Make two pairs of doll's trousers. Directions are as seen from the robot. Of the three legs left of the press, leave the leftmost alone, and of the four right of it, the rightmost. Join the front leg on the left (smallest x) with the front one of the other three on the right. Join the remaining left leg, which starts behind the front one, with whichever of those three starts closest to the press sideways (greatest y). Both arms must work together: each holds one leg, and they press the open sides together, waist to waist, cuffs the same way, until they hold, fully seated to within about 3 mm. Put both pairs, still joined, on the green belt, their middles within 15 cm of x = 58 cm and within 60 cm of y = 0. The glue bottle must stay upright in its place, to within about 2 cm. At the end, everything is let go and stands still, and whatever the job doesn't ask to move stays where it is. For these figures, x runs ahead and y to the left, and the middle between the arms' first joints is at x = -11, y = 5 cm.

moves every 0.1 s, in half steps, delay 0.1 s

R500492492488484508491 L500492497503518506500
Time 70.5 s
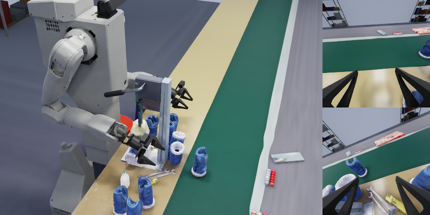C534 R504789571586536465453530417089e367777651 L547792686585539466462502407089e399778742

R498492496488484508491 L498486493505528507500
R496486486478476512496e444510377 L500474500510546509500
R495478479474468517500e439504346 L500464494513560512500
R494474476468456520500e437498316 L494462486514576518500e645470671
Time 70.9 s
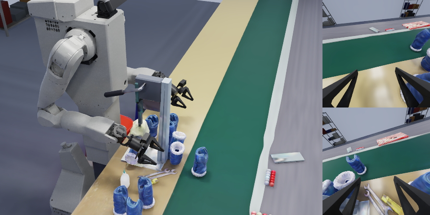C534 R504789569587539471461520410080e362778639 L545791685572547449442501419089e407777754

R493468472467446522500e439490289 L492456488519586517500e680450689
R493464469469438523500e445476268 L488450486525598517500e716424702
R492460464473430524500e454460246 L482450481532610518500e750398706
R491458457477422525500e461442223 L476450479538622518500e783372703
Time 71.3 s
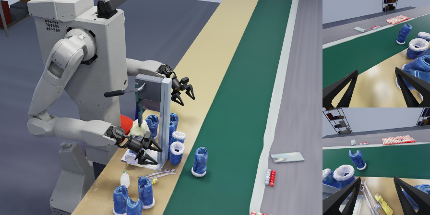C534 R503786568589542483477509403080e357778621 L545787683556552435424501435089e420774769

R489458455482414526500e472422206 L467454473543632518500e810348690
R486460450484406526500e484398189 L457456470550644516500e832332667
R484466443485398529500e496376179 L453460471557654511500e844324638
R481468437485392532500e511356171 L455464481557648508500e827330609
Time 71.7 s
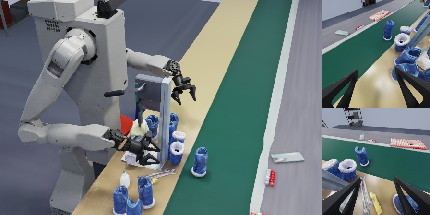C534 R503783565588547504504502400080e353773596 L541783674528558423405502468089e442768783

R481468443486406528500e515366215 L462470498558640504500e803338582
R480468436485400529500e526356222 L467478510559632500500e775350556
R480470442487414526500e528364256 L470486521559622497500e747364537
R477472436486410528500e541356263 L471490523556620494500e729378515
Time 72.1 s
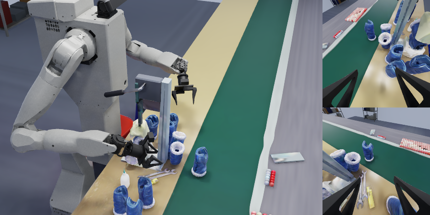C534 R503783563582552522526500403080e353767577 L537780668503564423400504499089e461761788

R477474442487424523500e539370298 L477492528556612491500e707392500
R477478436484420523500e552364305 L476494521557622484500e705404472
R475480435483414525500e566358310 L472496513558632480500e707414447
R477484433481410524500e581356320 L469498504558644471500e707420425
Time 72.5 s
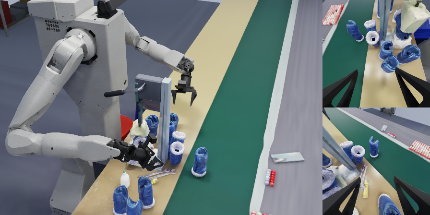C534 R502781558571558540551498414080e357756557 L533780665483572432405505529089e477755787

R475486432480410522500e589366338 L467498497559654464500e709422405
R478486432481426518500e578386371 L478500504554636467500e688418419
R481486429480430517500e578402393 L479500500553644459500e690418405
R485486436482446511500e564426423 L489500506549626461500e673412419
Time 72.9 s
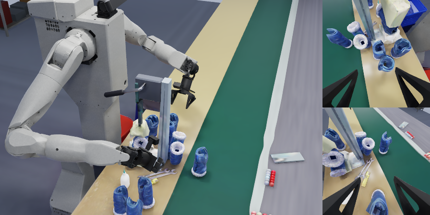C534 R499780553546566559580499439080e367742539 L528780661466578448421507561089e491751782

R489488444483450509500e561446442 L487500499547636456500e672414405
R494490459488464505500e546468464 L496500504542620460500e656412420
R497494465488460505500e552482475 L494500495539628454500e652414408
R497496468488454505500 L491498483534638447500e647418396
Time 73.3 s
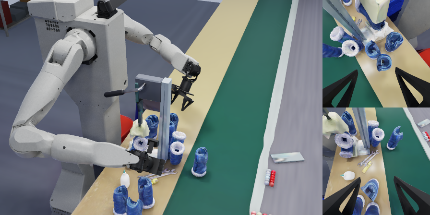C534 R497779546527573563592499461080e376734530 L525780660461585464440507580089e501747777

R498500466487448502500 L487500472530648443500e641420388
R499500462484442499500e571486478 L485502463524654438500e634424384
R502506459483440498500e573484479 L483506456516658437500e624426383
R498512458482434500500e574484481 L485508448511662434500e614426388
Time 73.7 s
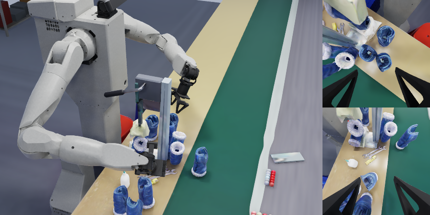C534 R495781541506578563600499492080e386733527 L521782657464592487483507598089e513742768

R497516452480430498500e574486483 L481512443502660435500e602430395
R499520448480428495500e573478482 L478512437495658439500e588434405
R500524446478426494500e568462475 L475514435489652444500e574440418
R500528446478424494500e564448471 L474514433485642451500e557450433
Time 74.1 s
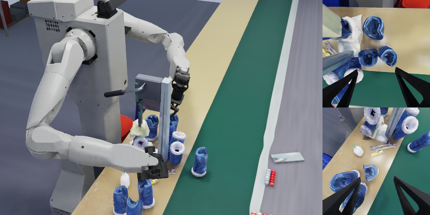C534 R494784537490582556598499520080e393731525 L519784652482598501537506593089e522737759

R499520456483442495500e548456476 L479506452488598468500e539466454
R501510460487458496500e534464483 L487498472495550485500e521480473
R504500469491474498500e522474488 L498494490498514496500
R506494481494490497500 L503498500
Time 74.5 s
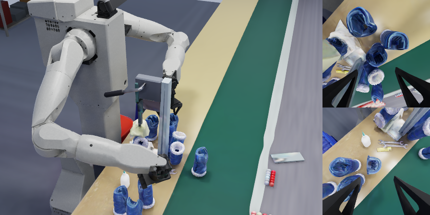C534 R493788531477586545588500547080e399726522 L515785643500600499580500561089e528732751

R506494497 L500502503
hold
R499504504
R500504506
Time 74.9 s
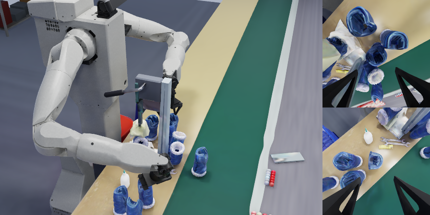C534 R494787530477587544588500547080e400724522 L515785643500600499580500561089e528732751

R499504507
R499504504
R497504503
R500500503
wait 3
R491516513491500495500 L504530498
R480534525482500490500 L507560495
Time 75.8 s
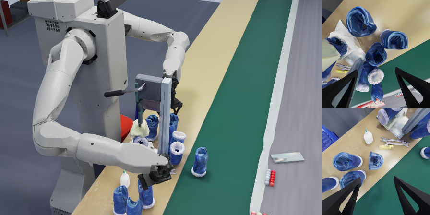C534 R495788530480589542589499546080e399724522 L516786643502600499580499560089e528732751

R474528525486498495500 L500554497e505494491
R470542519492498500500e480480493 L487554499e511486491
R481550518493500499500e488486495 L500540492
R487542515493500496500 L515530486
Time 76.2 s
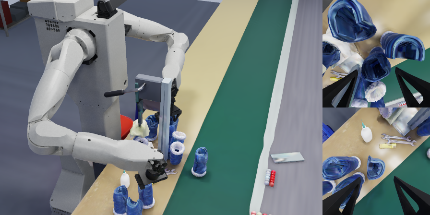C534 R490796536481592535588500547080e395722521 L515798645499600501580500560089e528733752

R496518507 L501524496
R493522507 L491522498e503500494
R492526506 L494522497e504498493
R492528509 L498518496
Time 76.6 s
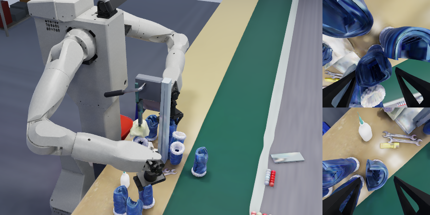C534 R489801538483593533588499547080e393722521 L516803644500600500580500560089e527733751

R493524507 L504512493
R495522509 L500512494
R496518507 L494512495
R496518504 L493512496
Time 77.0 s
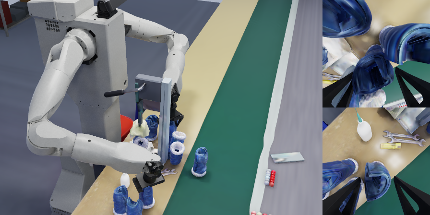C534 R488805539483593533588499547080e393723522 L517805644501600500580499560089e527734750

R494518503e504496498 L496510496
R496518504e504496498 L496510496
R499508499 L496508496
R508496494 L496504496
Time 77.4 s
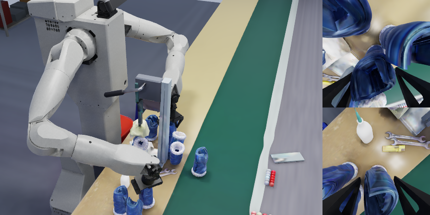C534 R486809542481592533588500548080e393724522 L517807644501600500580499561089e527735750

R505496494 L496502496
R504498496 L496500496
L496500496
L496500496
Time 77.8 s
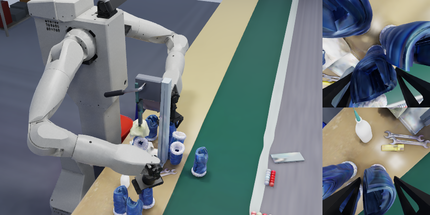C534 R487809541482593533588500548080e394724522 L517807643501600500580499561089e527735750

hold
hold
hold
hold
R500500497500500500460 L500500500500498500460
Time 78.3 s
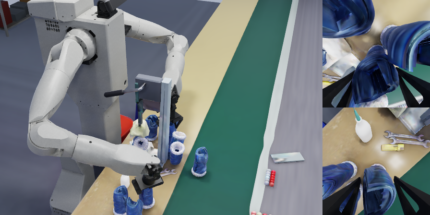C534 R487809541482593533588500547080e394724522 L516807643501600500580500560089e527735750

R500500497500500500460 L500500500500500500460
R499500499500500500473 L506470503500496500463
R497502500500500500482 L512438505500492500463
R509462502501510496482 L533428511500480500463
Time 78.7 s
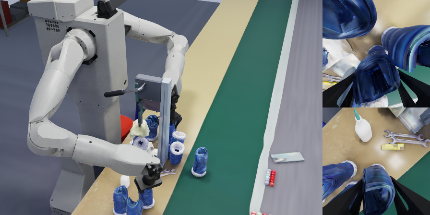C534 R487809541483593533588500547058e393723521 L515806644499600501579501562078e527734750

R520424502504520490482 L560430514498470496490
R538418497507536480490 L575454527501462496490
R550436489506550473490 L574468534501458499490
R548466495510558474490 L578480536501454499490
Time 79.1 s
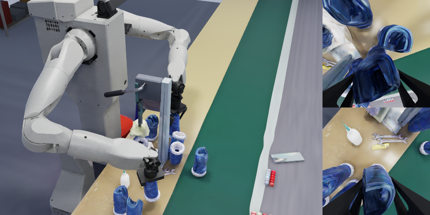C534 R497794540506592538596484523058e389717520 L526793647499600499561501579078e529727755

R544482499514558475490 L583486537501452499490
R545496503518558474490 L585494525501452499490
R551500506523558472490 L584496517501454499490e506482505
R555502504527556473490 L581498500501454499490e511486488
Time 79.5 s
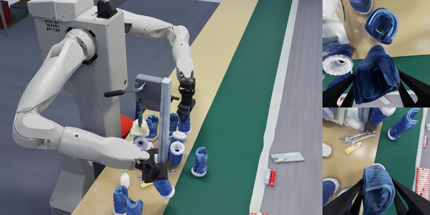C534 R508791539542582539591464478058e383713519 L542792652499600500531500595078e529725758

R557504503528554474490 L578494485500454497490
R560506503530554479490 L573498464499454499490
R563506505534556483490 L570500452500456500490
R566508508538556491490e511570523 L568504448500456500490
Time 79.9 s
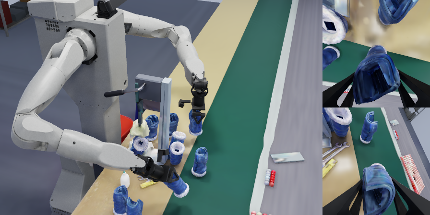C534 R520790539567566534570459442058e382716521 L555792649500600500502500600078e531725753

R568508508540556498490e519580530 L567508447500456500490
R569514511539558505490 L568510448500456500490
R565518515537556512490 L567514450500454500490
R565518515534554519490 L564516450500454500490
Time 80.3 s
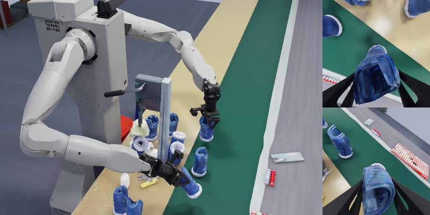C534 R533792538578560518538478410058e386730526 L570795639500600500470500595078e533727741

R570512509528554523490 L565516448500456500490
R570512506523554529490 L564516447500456500490e507502420
R571514510524556533490e603598571 L564516444499456501490e505500416
R570520512523562537490e624602590 L562514449500458500490
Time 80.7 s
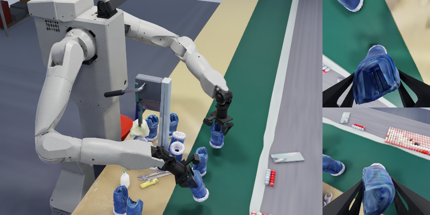C534 R545796537568573499499499400058e400746535 L584800630499600501437498578078e534730724

R574526513522568541490e647592597 L561512450499460499490
R579530517518574546490e668572597 L547518459499468499490
R586532521517578550490e691556607 L534524466500476500490
R581538524514568545490e681538598 L522528479500484500490
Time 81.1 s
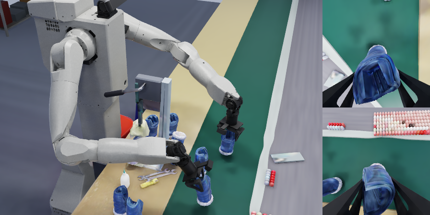C534 R552800535554583486470503405058e414756544 L594803623500600501422499563078e534730711

R565550521512560543490e663424483 L512526484499490501490
R554536530510540531490e625406457 L502516491
R533536514506530524490e592404446 L501514499
R517534478498528520490e571414451 L503512500
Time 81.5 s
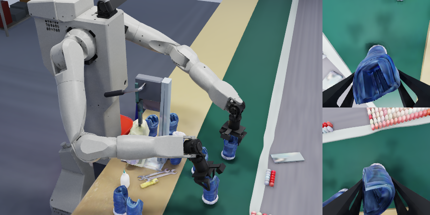C534 R561808544538591484451505413058e432754548 L596808620499600500418499558078e532732704

R509518460495524514490e552432460 L503506500
R505504464498516509490e533454473
R503494473497508503490
R498498487
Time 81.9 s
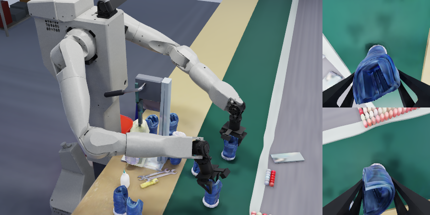C534 R563809539532592478443501418058e439746543 L596808620499600500418499557078e532732704

R497504497
hold
hold
hold
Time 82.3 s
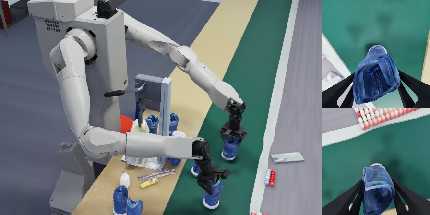C534 R563809538531592478442500418058e439746543 L596808620499600500418499557078e532732704

hold
R499500499499500501532 L500500500500500500514
R499500499499500501532 L500500500500500500513
R500500500500500500525 L499500499500500500512
R500502500500500500505
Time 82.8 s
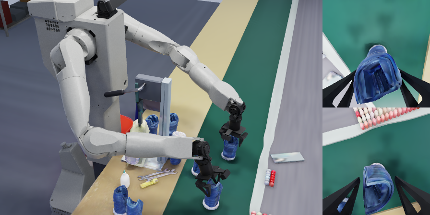C534 R563809538531592478442500419089e438746542 L597809620499600500418500557089e532732704

hold
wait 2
R485466508490476481500 L496484502478492512500
R471434514481454461500 L493466502455482526500
R455428505479436452500e368436411 L500468518445474531500
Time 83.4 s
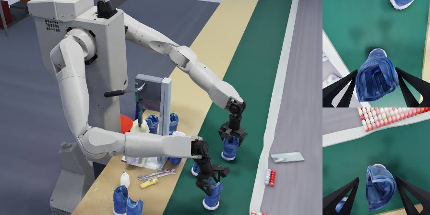C534 R564806540539589478448502414089e435744540 L594805616493599488417500555089e531734707

R447440490478428450500e367426415 L514486542450472528500
R455458481483428453500e380428427 L502506537449472530500
R461472489488436462500e405442447 L491516522471484517500
R464482489491434465500e423450460 L485518511470486516500
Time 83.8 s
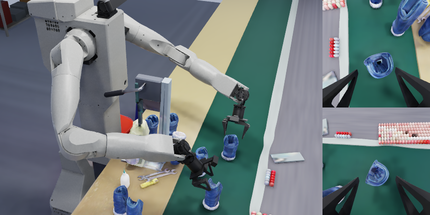C534 R559797540569572492486503401089e417736529 L597801623481584449407501536089e528741721

R471494487494454476500e449466476 L487502494478492510500
R485502481500456476500e470480486 L497498497464484513500
R495506485502468483500 L502506507478488507500
R497512479502462477500 L496514513465482512500
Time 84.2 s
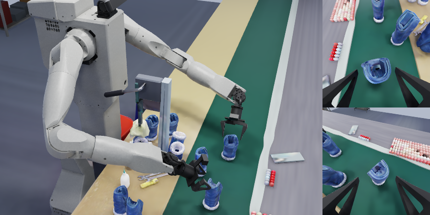C534 R556796538579560514516501401089e409730525 L595799619480571433405501530089e523747725

R508512491508452470500 L493522507454480512500
R508516488506464478500 L493520505465484512500
R519518488509462475500 L488532505468486512500
R530506514517458472500 L492516488451480510500
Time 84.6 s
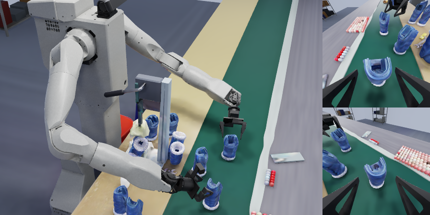C534 R555799537579542544548501412089e414734528 L595803621485548414402500517089e515756728

R538514515516466474500 L495502485462484506500e457542482
R538516521514472478500 L482522484464488508500e456542468
R534512525517472478500 L485516487473494506500
R529504515511486485500e558534544 L492510490489496503500
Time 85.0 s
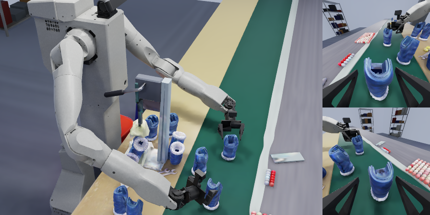C534 R560803540571524566568501427089e426741534 L595802618494519402400500506089e509763725

R520498507503498494500 L494508497
R503496506 L509488502
R496500496 L509490502
R497500494 L507494504
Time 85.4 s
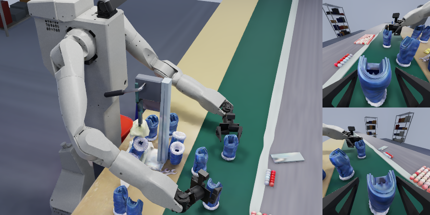C534 R563802542571520568569500428089e432744539 L594804617493521402400500507089e507764724

L504498504
hold
hold
hold
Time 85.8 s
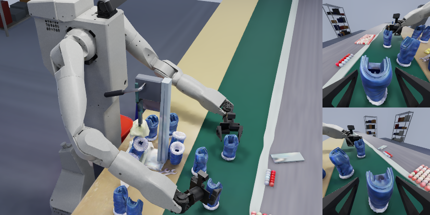C534 R562802541571521567569500428089e432744538 L594804618493521402400500507089e507764724

hold
R501500499500500500460 L500500500500500500460
R500500500500500500460 L500500500500500500460
R500500500500500500465 L499500499500500500465
R500500500500500500480 L500500500500500500473
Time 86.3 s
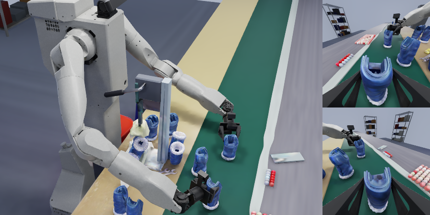C534 R563802541571521567569499427060e432744538 L594804618493521402400500507067e507764724

R500500500500500500480 L499498499500500500474
R500500500500500500480 L500500500500500500474
R516488533492492503490 L493490472506506500490
R530474568483482507490 L487480445514510499490
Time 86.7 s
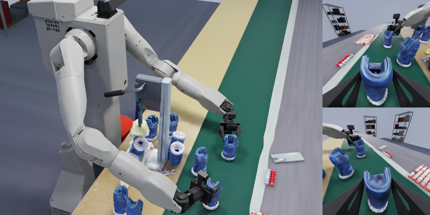C534 R563802541571523567569499428060e433743538 L594804618493522403400499507067e508763723

R542470594476474508490 L485474422520516496490
R552468609475470507490 L477474404518520495490
R557474607475472507490 L476480401517518496490
R558476603478474507490 L478486408517516496490
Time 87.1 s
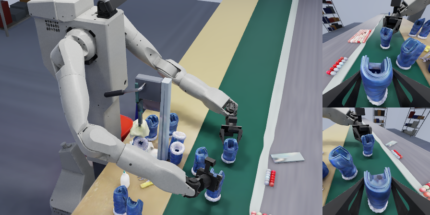C534 R570800560554542573582494443060e440740539 L591801602483536408402500518067e513758715

R550480594483480504490e558500531 L477492420514512496490
R544488588487484502490e551506536 L475494429510510498490
R523498558496492502490 L482496457503506500490
R504506528 L493500483
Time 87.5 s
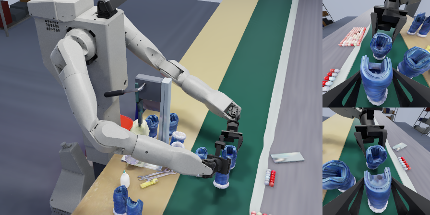C534 R579797574547549574587490452060e449739543 L587799590479543412403501524067e516754705

R497504500 L496502499
R497502489 L500504506
R498500490 L499504504
L497504500
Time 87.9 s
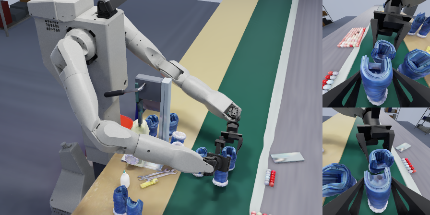C534 R578799577545550574588491453060e450739544 L587799589478543412403500524067e516754703

hold
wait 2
R503498503499498501490 L496502499503502500490
R506496503499496501490 L496504496
R509494505 L497502494
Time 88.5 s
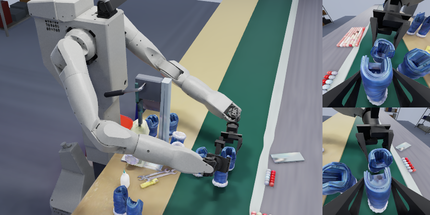C534 R578799576544551574588491453060e450739544 L586800589477543413403500525067e516754703

R509492511 L498498493
R506496514 L497498489
R505498512 L495498488
R505498510 L495498490
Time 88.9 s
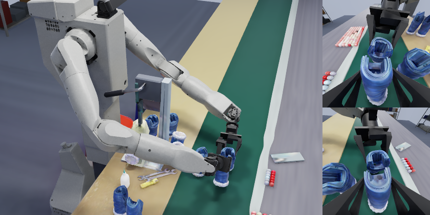C534 R579798576544551574588491454060e452739544 L586800588477544413403500526067e516754703

R503498506 L498496493
R502498504 L503498497
hold
L501496496
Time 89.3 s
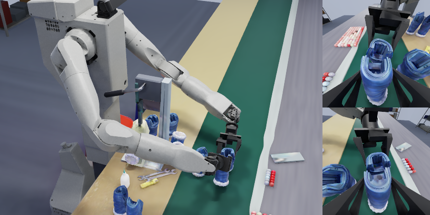C534 R579798577544551574588491454060e452739545 L585801588477544413403499526067e516754702

L501496496
L501496499
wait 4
R497504503 L503498497
R497506506 L503496494
R497506506 L501494493
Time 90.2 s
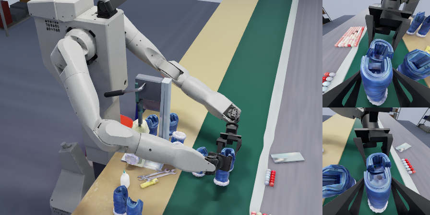C534 R580798578544551574588491454060e452739545 L586800587477544413403500525067e516754702

R499504504 L500496492
R497504503 L498500496
R497504503
hold
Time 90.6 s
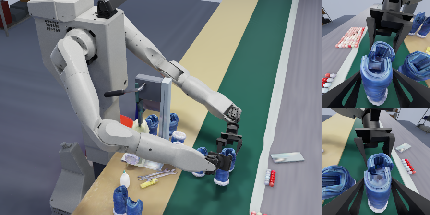C534 R580798578544551574588491454060e452739545 L586799586477544413403500525067e516753701

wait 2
R499504504 L498498496501502499490
R502502507500498500490 L498498493
R503500508 L495496490
R505500510 L495494488
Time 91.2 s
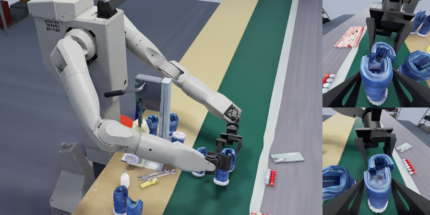C534 R580798579544551574588491454060e452739545 L586800586477545414403500526067e516753701

R503500511 L495498490
R502500510 L497498489
R506498514 L493496483497502500490
R508496518503496500490 L490494478496504502490
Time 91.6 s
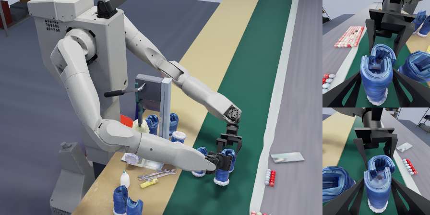C534 R580799579544552574588491454060e453739546 L586801585477545414403500526067e516752700

R512494532503494500490 L484488470496506502490
R515490543504494498490 L478484459496506502490
R518486549503494497490 L476482455496504502490
R519484557506492497490 L470480449494506500490
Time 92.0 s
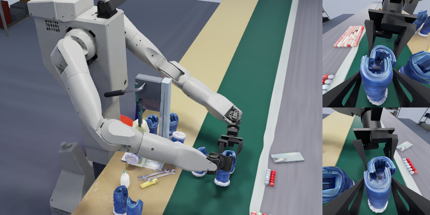C534 R581800579543553573588492454060e454739547 L586802584477546414403500526067e516751697

R514484559506492497490 L468478452494506500490
R510482558507492495490 L465478455493508502490
R510480558507492495490 L465476455493508502490
R510480558507492495490 L464476454493508502490
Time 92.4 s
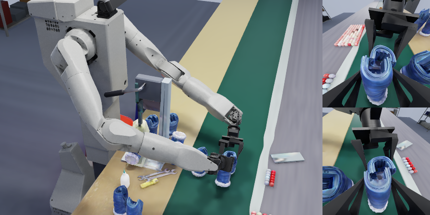C534 R582801579543554572588492453060e455739547 L587802584478546414403499525067e517751696

R506480551507492495490 L467476462493506502490
R501480544507492495490 L470476470493506502490
R499482540507492495490 L472478475493506502490
R502484540507494495490 L473480473493506502490
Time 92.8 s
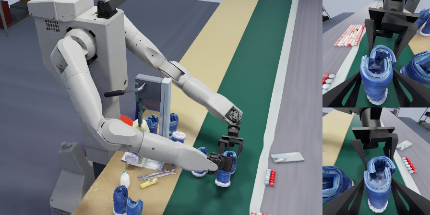C534 R582800579544553573588492453060e455739547 L587802584478546414403500525067e517751696

R500484535506494497490 L476482479493506502490
R500484530506494497490 L479482484494504500490
R499486526506496497490 L484484488
R500488521 L485486489
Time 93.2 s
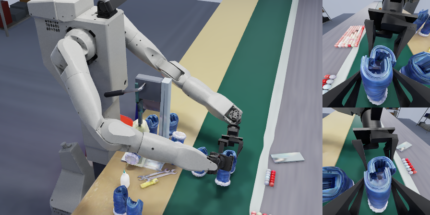C534 R582799579544552573588491454060e454739547 L587801584477546414403500526067e517751697

R500490521 L484488485
R500492521 L485488484
R501492520 L486488485
R501492520 L486490485
R501492520 L486490485
R501492520 L486490485
R501494520 L486490485
R501494520 L488490486
R498492514501496499530 L491490492
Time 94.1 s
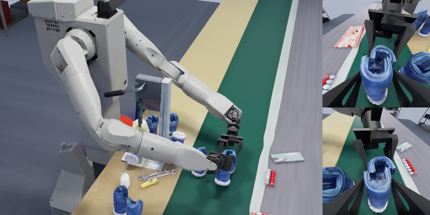C534 R581799579544552573588491454060e454739546 L586800584477546414403500526067e516752698

R495490509501496499530 L494490497
R490488496501496499524 L494492497
R484492470500500500505
R470470441500506503500 L517492544501500501490
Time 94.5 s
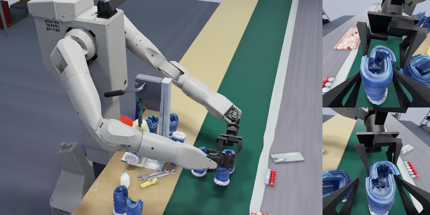C534 R580797582542551576590491457089e451738544 L585799583476544414404501527067e516752700

R452452413499510507500 L536488586501496501490
R446444408495524512500 L556490617500488500490
R461464430493524510500 L553504594503486500490
R458460451495526512500 L546510592504486501490
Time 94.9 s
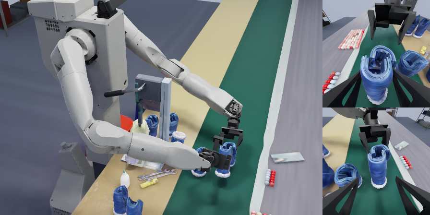C534 R572787568548554569584495446089e442734536 L592795598479543412403501524067e517754709

R471476479498518509500 L519506547501492501490
R450480484496520510500e429494471 L519498557499488501490
R458490478495522509500e437496478 L521500546500490500490
R432486477493526510500 L535498575500484500490
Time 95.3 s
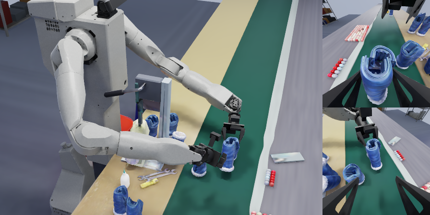C534 R567782568553557562577498436089e431731530 L593797605483544412402499519067e516755717

R446492467493524510500 L534504561501486501490
R426492466495522509500 L538504580500482500490
R442498466495518506500 L524510557501488501490
R422498473495518506500 L526504569500484500490
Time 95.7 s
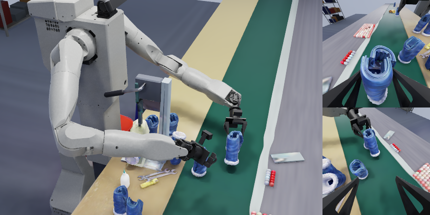C534 R557779564559562551566499425089e418728525 L599796617492544410400499509067e515757726

R438500471495516506500 L523504553501488501490
R416506470496518507500 L532498572500484500490e482512541
R438504471497516506500 L526502555501488501490e487508526
R423500469495518506500 L531504571501484501490
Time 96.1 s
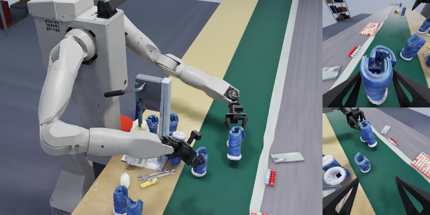C534 R544779561563565543557500418089e404723521 L604796627500543410400499500067e512758732

R438504471495514506500 L518512551501488501490
R421504472497516506500e424462491 L529502569500484500490
R438504471497514506500e440470495 L523502553500488500490
R416510465496520507500e426450493 L532502575501484501490
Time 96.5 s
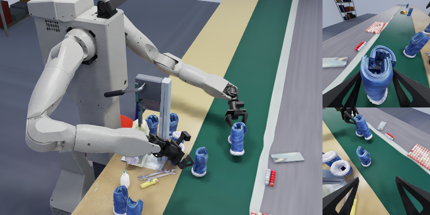C534 R532777556566567534546499411089e391715519 L608797638508543410401497490067e510760739

R425512476496514507500 L527500557501486501490
R416512468496516507500 L532500575500482500490
R439504469496516504500 L524502554503488500490
R426502474497516506500 L531502573501484501490
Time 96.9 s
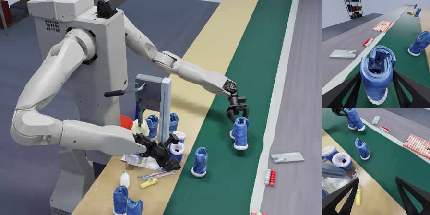C534 R519779553567569527538500407089e381708518 L613797647516544411402497481067e508760744

R436502472497514506500 L521504554501488501490
R423502469497516506500 L531498571500484500490
R436502469496516504500 L521504554503488500490
R421506472497518506500 L532500572500482500490
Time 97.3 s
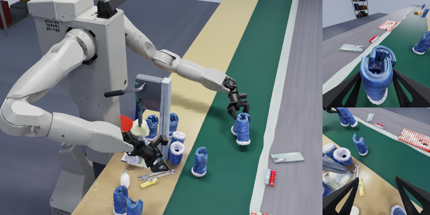C534 R507778549568571520528500404089e373696518 L617797657523544413404496473067e506760749

R436502472496514504500 L523502555500488500490
R421504472497516506500 L532500572500484500490
R439502472497514503500 L523500553503488500490
R419506470497518506500 L531500571501484501490e488502516
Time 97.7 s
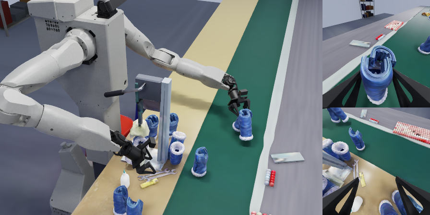C534 R494779546568572512517501401089e366684519 L621798667531544416407496464067e504760753

R439502472496514504500 L521500554501490501490e491502510
R416510473497518506500 L526508561500488500490
R393512460497526506500 L526520569501488501490
R370520456499530507500e481400524 L529522569500490500490
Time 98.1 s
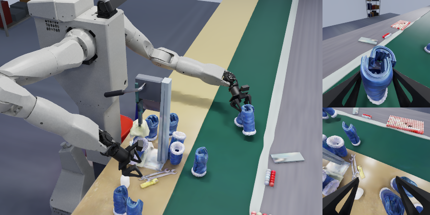C534 R480780542568573503504501400089e362671521 L626798678537544418410496457067e503760755

R364524451498530509500e487404523 L526524561501492499490
R364526451497532506500e491420522 L518522546
R357534455498532509500 L511516529
R419518470497518506500 L509506517
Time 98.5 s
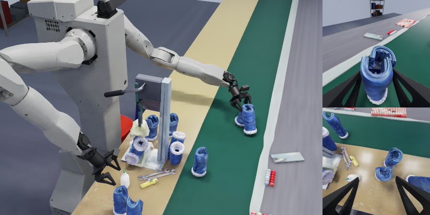C534 R450787533563576487480500402089e358656526 L629803687541544420412496453067e503759756

R478502486 L508500510
R511492494 L505500510
R504496496 L503498508
R500498494 L503498508
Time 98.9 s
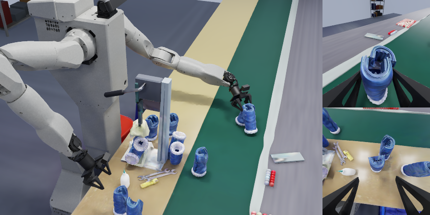C534 R447787531562577485477499403089e358653527 L630803688541544420412496453067e504759756

R500498494 L503500506
R501498496 L502500504
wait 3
L501500501500500500524
L500500500500500500524
L500500500500500500520
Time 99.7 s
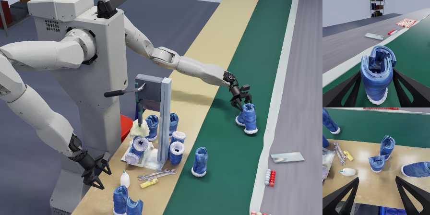C534 R447787531562577485477499403089e358653527 L630803688541544420412496453086e504759756

hold
hold
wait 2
L478478539501504501500
L455454577504508501500
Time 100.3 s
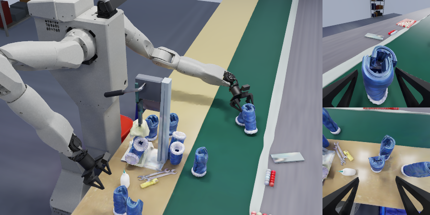C534 R447787531562577485477499403089e358653527 L629802688540544420411496454089e503757760

L448434585516522501500
L451434572526532501500
L446424521531544501500
L434412481531554501500
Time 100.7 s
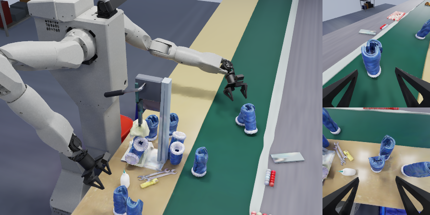C534 R447787531562577485477499403089e358653527 L619792702524555420405498470089e501751773

L412432464530552500500
L399448463525542499500
L378478463523538499500
L368498464524538497500
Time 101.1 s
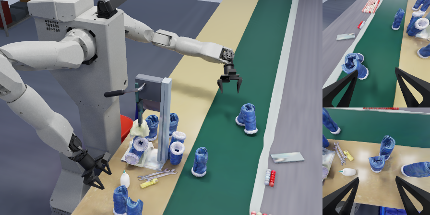C534 R447787531562577485477499403089e358653527 L600778693498569428400501504089e504741781

L364506463524538497500
L362506462522538496500e483490525
L365500459521538495500e485494519
L366504457519536493500
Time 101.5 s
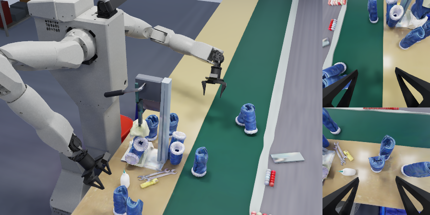C534 R447787531562577485477499403089e358653527 L573779685483580443405501530089e501737787

L365504459519538493500
L368500459519538490500
L372498457519538488500
L372496454515538486500
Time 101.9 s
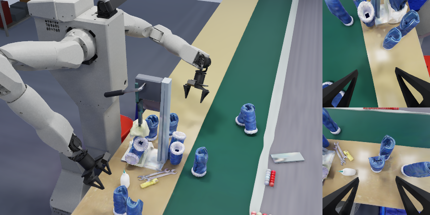C534 R447787531562577485477499403089e358653527 L543781677475590464418500557089e500737788

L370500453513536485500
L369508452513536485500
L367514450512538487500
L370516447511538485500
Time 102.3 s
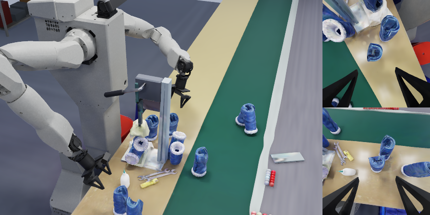C534 R447787531562577485477499403089e358653527 L521783670477595480433500574089e502739784

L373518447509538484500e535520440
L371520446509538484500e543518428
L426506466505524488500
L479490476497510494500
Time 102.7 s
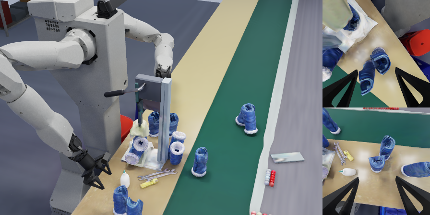C534 R447787531562577485477499403089e358653527 L495789662483598493453498588089e507744775

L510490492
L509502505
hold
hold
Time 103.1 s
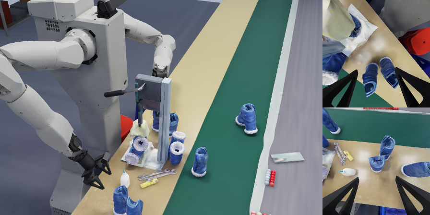C534 R447787531562577485477499403089e358653527 L494787660484598492455500589089e508745772

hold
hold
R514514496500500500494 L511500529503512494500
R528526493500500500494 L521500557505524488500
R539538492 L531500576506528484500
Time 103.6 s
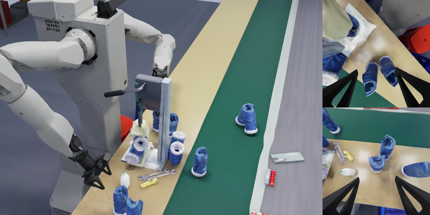C534 R448788531562577485477499403085e358655526 L495788663486599494461500592089e508743774

R541542494 L531500576506528484500e505428563
R539546492 L522518560505522488500e503442548
R539546492 L522532547505518488500
R532540494 L515550525501510493500
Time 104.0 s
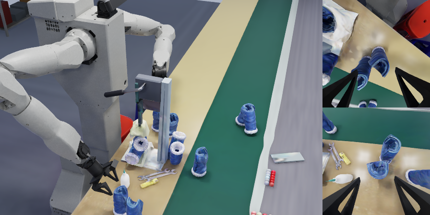C534 R456796529562577485477500403083e360666523 L500790676495600499478500598089e508733784

R525532496 L499560510
R520524496 L492556503
R515516495 L493538499
R511512494 L494530497
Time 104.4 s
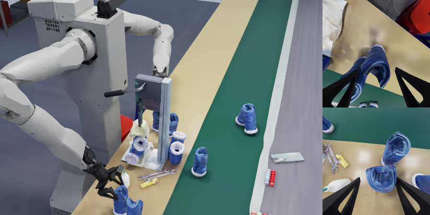C534 R461803529563577486478501403083e362675521 L501801678497600499481500598089e506733786

R510510495 L497528497
R508510494 L496526499
R508508497 L496520499e505502494
R507508498 L496516499e505500494
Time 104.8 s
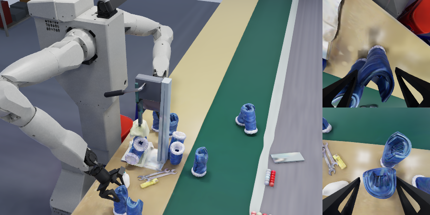C534 R462804528562577486478500403083e362677520 L500806678496600499481500598089e505735786

R507506495 L500514500
R507506495 L504512496
R507506495 L500516497
R504504496 L498510496
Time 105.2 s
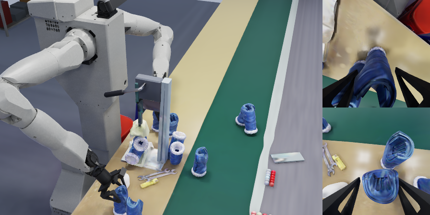C534 R463805528562577486478500403083e362679520 L501808678496600499481500598089e505735785

R503502497 L496506499
R501500496 L496502499
R501500496
R501500496 L497502497
L497502497
hold
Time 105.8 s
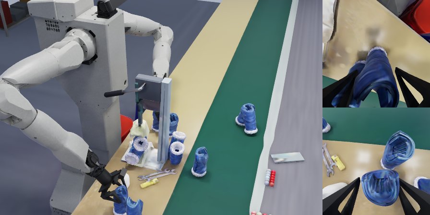C534 R463806528562577486477500403083e363680520 L501809678497600499481500598089e505735785

hold
hold
hold
R500500500500500500460 L500500500501500499460
R500500500500500500460 L500500500501500499460
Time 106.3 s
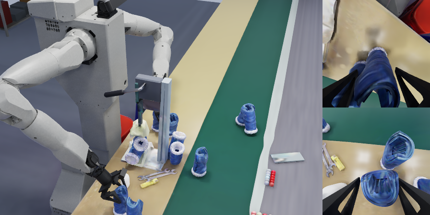C534 R464806528562577485477500403075e363680520 L501809677497600499481500598082e505736785

R500500500500500500471 L500500500500500500465
R500500500500500500476 L500500500500500500472
R500500500500500500476 L501500501500500500472
R500500500500500500476 L500500500500500500472
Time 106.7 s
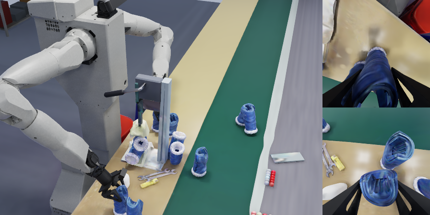C534 R464806528562577485477500403065e362678520 L500809677497600499481500598069e505736785

R510462509500494500490
R522424520500488500490
R547412537500476497490 L515456511
R565424545500470497490 L529414521
R576458563500464500490 L567410539500504497490
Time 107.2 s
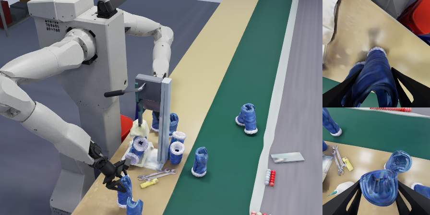C534 R470794532563577492489499401065e362674521 L500805679494600500481499598069e505734786

R583480578501462499490 L599430551498506493490
R595492580504464498490 L607466564503506497490
R600500568504466498490 L610484564501506499490
R603502544503470497490 L613494527501506499490
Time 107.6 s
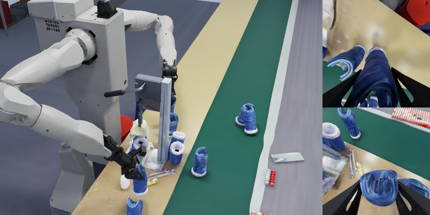C534 R489790547562578511518499402065e367686519 L520794690496600500488499599069e506722793

R572502522503482497490 L571496502
R570502518501484499490 L570494477497504497490
R549502512501486501490 L537494480
R569500511501486499490 L563504460500504500490
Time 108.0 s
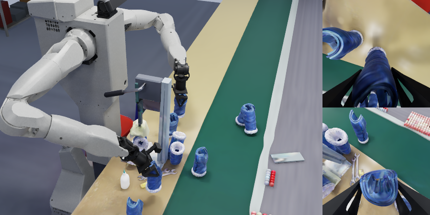C534 R501791550560578518530500405065e373699518 L532793690496600500490499600069e508720793

R557500511501488499490 L548500465
R570502515501486499490 L569498438497506497490
R557502514501488499490 L541496454497506500490
R573504512503488497490e549572514 L566504444499504499490
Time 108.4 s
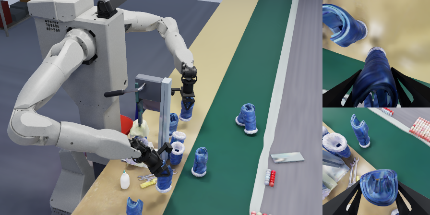C534 R512792552558578524539500408064e381711519 L542795683496600500493499600069e513723785

R556502513503490497490e539560514 L543502461
R570510512501488499490 L565506446499504499490
R550516516501490501490 L540500458
R578516521503488500490 L566504444499504499490
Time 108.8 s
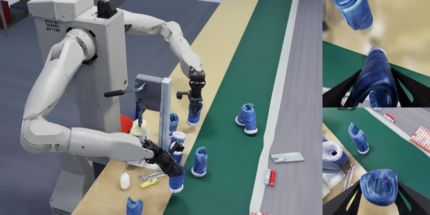C534 R524792552557577528546499411064e390722521 L553796675496600500496500600069e519727775

R603508526501482499490 L582506426499510499490
R628506513500482497490 L607512414501508499490
R640502524503484497490e631560540 L604510402499510499490
R640504529503484497490e633552544 L602508401499510499490
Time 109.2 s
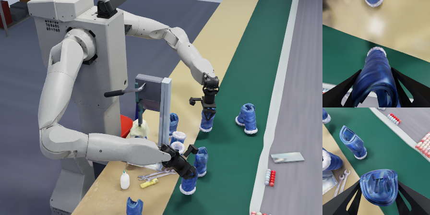C534 R544796555553577534555499417064e409733527 L573799661496600501501499600069e526730757

R635510530503486497490e633542550 L603512404499510499490
R596510525501490499490e598526537 L565506437
R592512523501492499490e593520540 L563508439499504499490e519496413
R591516525501492499490 L574514432499508501490
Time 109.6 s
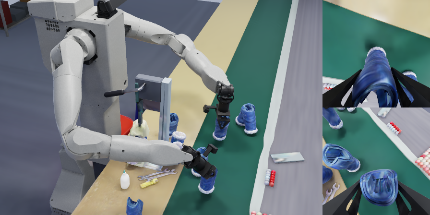C534 R562799558551577538560499420064e426739533 L586802649496600500505500600069e532731739

R574524513501494499490 L576526442
R553528513 L551530441
R525530514 L521530459
R508530510 L503532481500504500490
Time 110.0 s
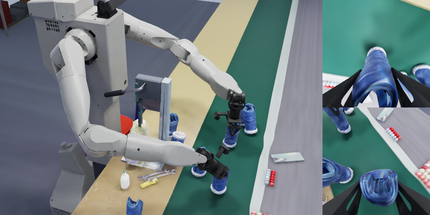C534 R575803561551576540563499422064e440741540 L599807640496600500507500600069e534731723

R496522499 L498520496
R494510497 L502510507
R496502502 L503502506
R497502503 L503500506
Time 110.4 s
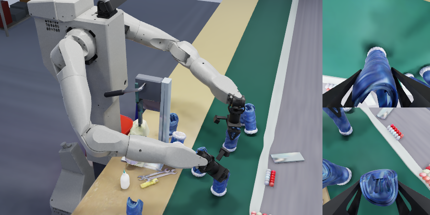C534 R575807561550576540563499422064e441743541 L599810637496600499510501600069e533732719

L502500504
L502500504
L502500504
hold
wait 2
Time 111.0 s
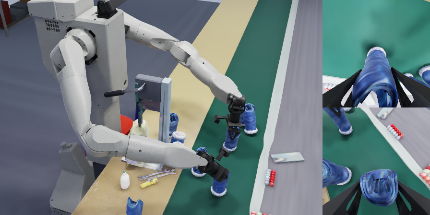C534 R575807561550576540563499422064e441743541 L599810638496600500509501600069e533732719

hold
hold
R500500500500500500526 L499500499500500500522
R500498500500500500526 L500500500500500500522
R500500500500500500521 L500500500500500500519
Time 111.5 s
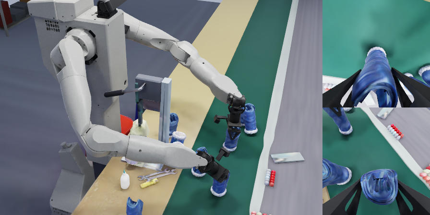C534 R575807561550576540563499423077e441743541 L599810638496600500509501600078e533732719

hold
hold
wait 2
R500496500505500494500 L501474501498474520500
R499492499509498490500 L506446503496450540500
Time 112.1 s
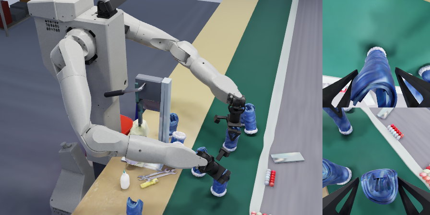C534 R575806561551576541563499423088e441743541 L598810638493600500507500600089e533732719

R494496495512500487500 L516440501492438541500
R493498493512500487500 L523444499492436536500
R494500495512500487500 L510464504488434535500
R496500496511500488500 L505480507485434532500
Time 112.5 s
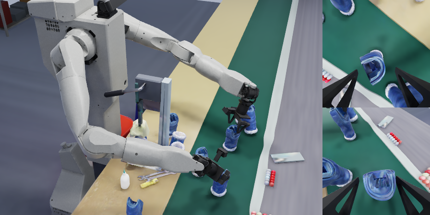C534 R575804561557567548565499424088e438744541 L601798639468594486463502593089e534730714

R497498497512500487500 L501496520483432528500e495516565
R497500497512500487500 L502502531483430525500e488524594
R496502496512500487500 L504506541480430519500
R496504496514500488500 L499508534477430517500
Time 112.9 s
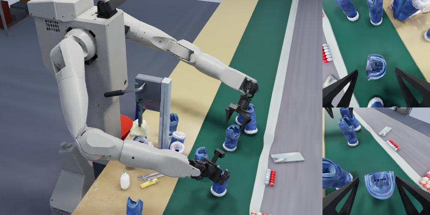C534 R575803561564555554565499424088e435747542 L602794640467581452419502559089e531734727

R497502497514500488500 L487516526478438515500
R499504499507502493500 L483522522486462509500
R499502501507500493500 L481520512485466508500
R502500504505500494500 L487508502486470506500
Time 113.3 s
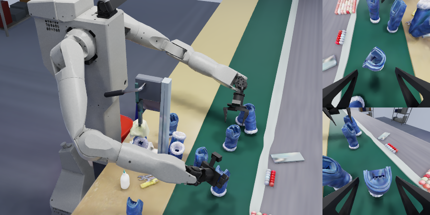C534 R573803560567548557565499424088e433748542 L601797645482572433404501526089e523742744

R503498503508500491500 L487504502483466504500
R501500499505500494500 L492510509489466501500
R499504499508500494500 L485516511485464502500
R500502500507500495500 L482522508486468504500
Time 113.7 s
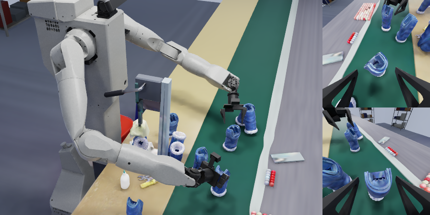C534 R574802560569542559566499425088e433750543 L601795643498564423400503505089e517748751

R501502501508502491500 L480524501483466504500
R500502503505500494500 L484518499486468501500
R500504503508500494500 L481514494483468498500
R500504503506500497500 L483518495484470499500e435552503
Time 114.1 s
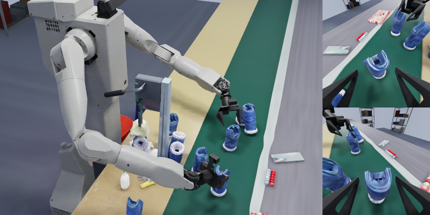C534 R574802560571536561566499425088e433751545 L600798645518555418402502480089e506756757

R501502501508500491500 L484520488481464497500e426562490
R501502501505500494500 L482522481483470495500
R500504500508502494500 L476526473477466496500
R500502503507500495500 L486518482480472495500
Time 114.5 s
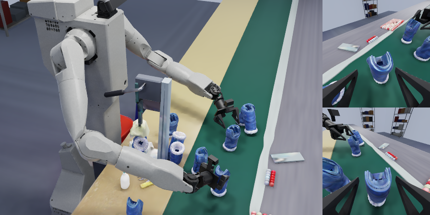C534 R574802560572530563566499425088e433752546 L600800644541544420410503456089e494766756

R501502501508500491500 L497516473475466489500
R501504501505500494500 L500512476482474490500
R501502501508500494500 L505508470477470487500
R500502503507500495500 L500512473481476491500
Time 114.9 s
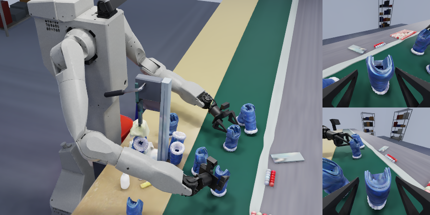C534 R574802560573523565567499426088e434754548 L600801639562525426423502436089e483774749

L501510487490486496500
L494506492
L504500504
L509494505
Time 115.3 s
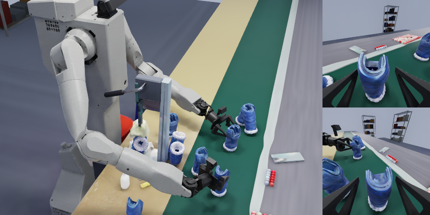C534 R574802560573521565567500425088e434755549 L599804637567522429427500431089e480777744

L506494503
L501496501
hold
hold
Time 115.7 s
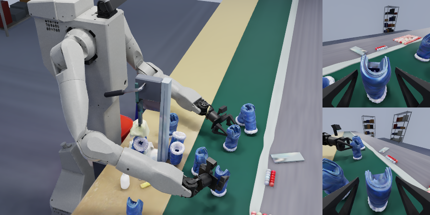C534 R574802560573521565566500425088e434755549 L600803637567521429427500431089e480777744

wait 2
R500500500500500500460 L501500501500500500460
R500500500500500500460 L500500500500500500460
R500500500500500500465 L500500500500500500465
R500500500500500500480 L500500500500500500474
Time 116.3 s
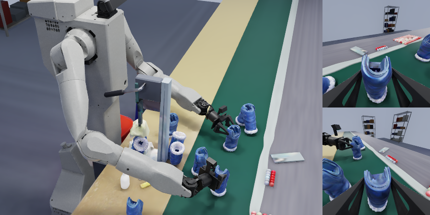C534 R574802560573521565566500425060e434755549 L600803637567521429427500431067e480777744

R500500500500500500480 L500500500500500500474
R500500500500500500480 L500500500500500500474
R504488514496494502490 L494488473503516503490
R506476527490490505490 L489474450507532504490
R509474532485484505490 L491472435511546502490
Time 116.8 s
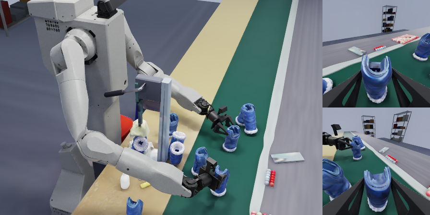C534 R574802562571524566568500426060e435754548 L598803633559524423420500439067e484775744

R512472538483478504490 L497478435511550499490
R515478535482478505490 L501482436511552499490
R516480533481478507490 L504482439513550501490
R516482539482478505490 L504480439510548501490
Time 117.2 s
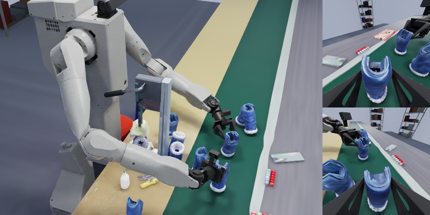C534 R575800568561535571577495436060e439751547 L595801621530531410405502469067e496769741

R514484526490486502490 L506480457506530500490
R514486526490488502490 L503480449506532500490
R512494532488486505490 L484492440509542502490
R508498524492490503490 L490498451509532502490
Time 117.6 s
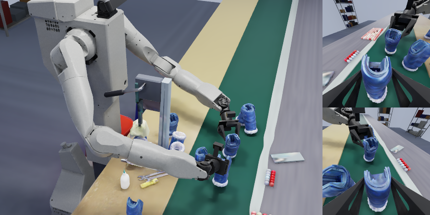C534 R577798575550544574585493447060e445747548 L593802613500539408400501500067e509761730

R514490523493490502490 L497478441506532500490
R516496536493490502490 L481486429507538501490
R523494543492490500490 L479492416509538502490
R516496533497494500490 L484482431501522501490
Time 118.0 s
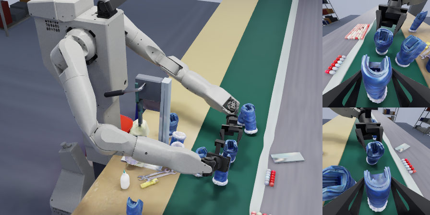C534 R580798580546548575587491452060e449746549 L591802603479545413403498523067e517754717

R507496517 L491478457499508499490
L497490489
R498500490 L505510512
R498502493 L505508510
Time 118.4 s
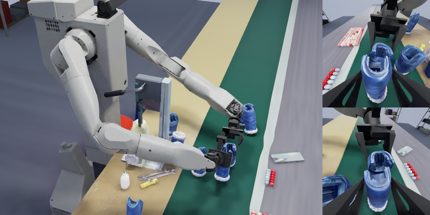C534 R581798584544548576588491454060e451746551 L589798596475544414404500527067e519751709

hold
hold
L497498497
hold
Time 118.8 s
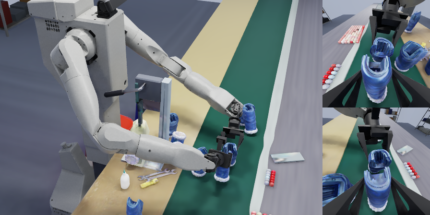C534 R581798584544548576588491454060e451746551 L590799598476544414404499527067e519751710

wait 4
R500500503 L500498497
R500502506 L498498496
R502502507 L497498492
R503502508 L495498490
R503502511 L494498489
R503500511 L494500489
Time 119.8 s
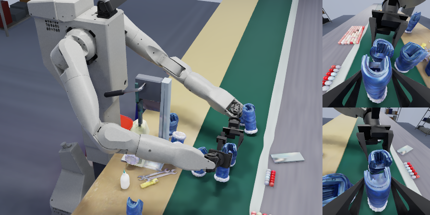C534 R581798584544549575588492454060e451746551 L589799596476544413404499527067e519751709

R505500507 L495500493
R503500506 L498502496
R503500506
R503500506
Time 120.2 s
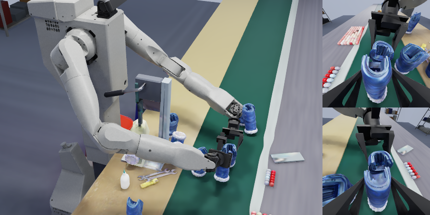C534 R581798584544549575588492454060e452746551 L589799595475544413404499527067e519751709

R502500504
R502500504
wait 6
R502500504 L497500497
R502500507 L495500493
R505500510 L495500490
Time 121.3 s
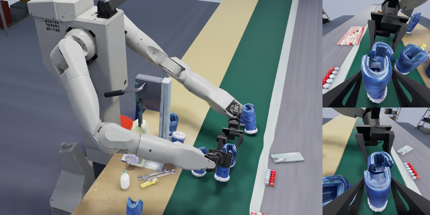C534 R582798585545549575588491453060e452746551 L588799595475544413404499527067e519751708

R505500510 L495500490
R505500510 L494500489
R505498510 L497500489
R506496514 L495498485
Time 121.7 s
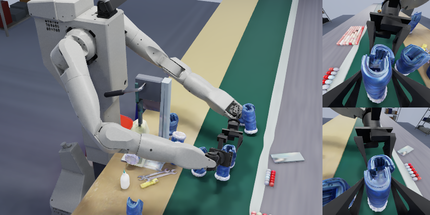C534 R582799586544549575588492453060e453747552 L588799594476544414404499527067e519751707

R508496518500496500490 L490496481497502500490
R511492529 L486490471
R518490540504494498490 L481488461494506500490
R518488546504496498490 L477486457494506500490
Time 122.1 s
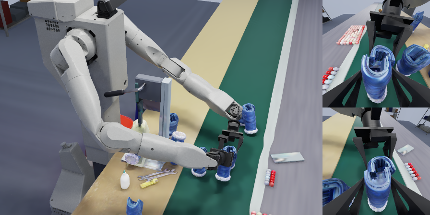C534 R583800586544550574588491454060e454746553 L589800593477545414403499526067e519751706

R517486553506496497490 L470482449494506500490
R511484553507494498490 L466480451494506500490
R511482553507494498490 L466480454494508500490
R511480553507494495490 L465478455492508500490
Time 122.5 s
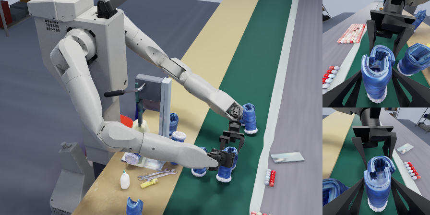C534 R585801586544552573588492453060e455746554 L590801592478546414403498525067e519750704

R508480553507494495490 L464476454492508500490
R504486547508494497490 L467484462492508500490
R501490538508494497490 L469488469492508500490
R499492537506494497490 L470490473492506500490
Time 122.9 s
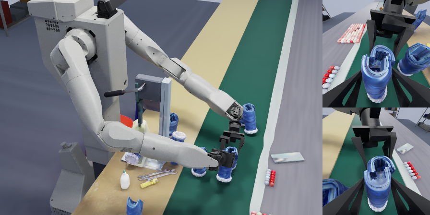C534 R585801586545552573588491453060e455746554 L590801592477546414403499525067e519750704

R502492534506496497490 L472492472493506502490
R500494530506496497490 L476492476494506500490
R497496527507496498490 L478494480494506500490
R498496523504496498490 L479496484494504500490
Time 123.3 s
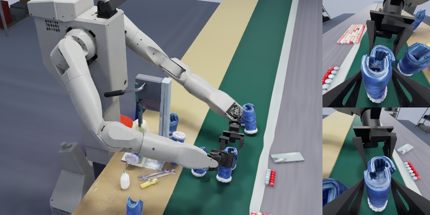C534 R584801586545551574588491453060e455747554 L590802592477546414403499526067e519751704

R497498519 L482498487
R498498517 L485498487
R499496516 L485494487
R501494517 L486494485
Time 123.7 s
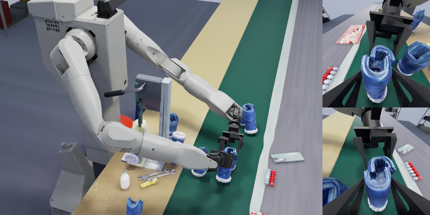C534 R584802586544550574588491454060e455747554 L589802593477545414403500526067e519751704

R501494517 L486494485
R501494517 L486492485
R502494515 L486492485
R502494515 L488494486
R501494514 L488494486
R501496514 L488494486
R499494510503498500531 L488492492497502500524
R496492504503498500531 L491492498497502500524
R488492492503498500524 L496490510499502501521
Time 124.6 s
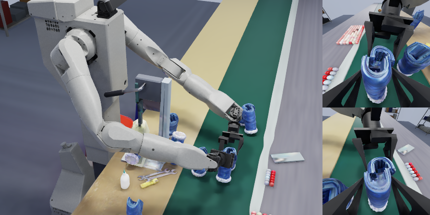C534 R584800588544549576588491454084e454747553 L587800591475543413404500527086e519751705

R483496468500500500505 L509498535
R472488445 L520490558
R463478424 L528484579
R468476425 L529484575
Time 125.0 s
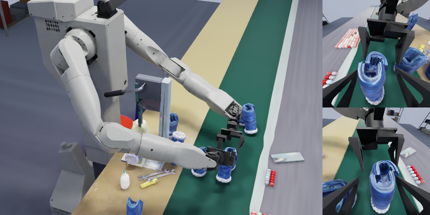C534 R580798587542547577590492456089e452746551 L587797594473542413404500530089e519751709

R469466427 L531472573
R467452430 L525458571
R468434437 L521438567
R470426435 L523432567
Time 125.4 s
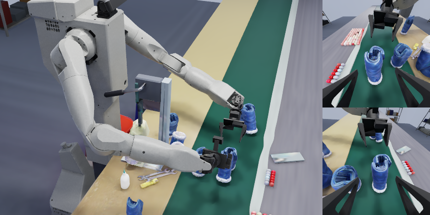C534 R574789575542548577589492456089e445742543 L591788607473543413404499529089e521750721

R482452451 L521458548
R493480466e487496491 L514490526
R498502485e496506502 L506508511
R493516499 L497510503
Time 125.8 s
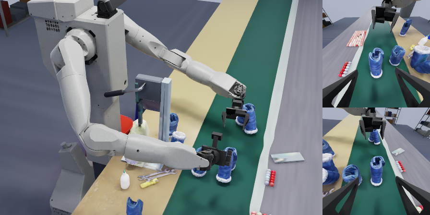C534 R573779567545547576588490454089e441739539 L594781614475543413404500528089e522749727

R490518499 L499508504
R492512490 L502508507
R498502490 L503506506
R501500493 L502504504
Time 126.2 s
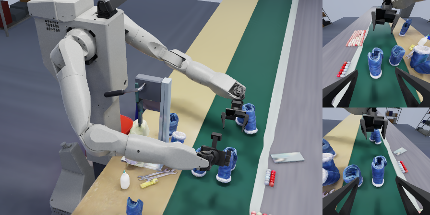C534 R572781570543548577589491455089e441740540 L594782613475543413404500528089e522749727

R500500494
hold
hold
hold
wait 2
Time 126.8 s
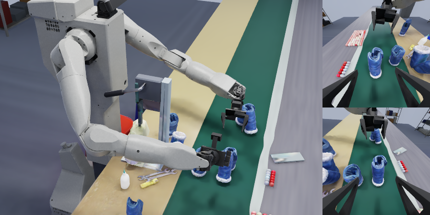C534 R572782569543548576589491455089e441740540 L593782613475543413404500528089e522749727

hold
hold
hold
hold
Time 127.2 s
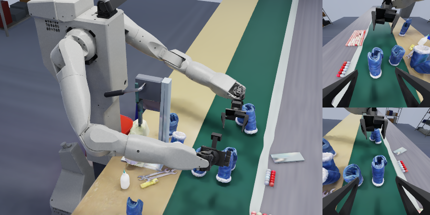C534 R572782569543548576589491455089e441740540 L593782613475543413404500528089e522749727

hold
hold
hold
hold
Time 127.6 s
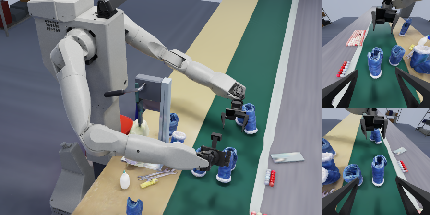C534 R572782569543548576589491455089e441740540 L594782613475543413404500528089e522749727

hold
hold
hold
hold
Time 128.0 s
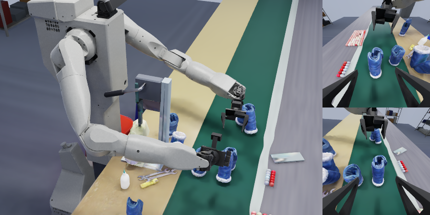C534 R572782569543548576589491455089e441740540 L594782613475543413404500528089e522749727

done
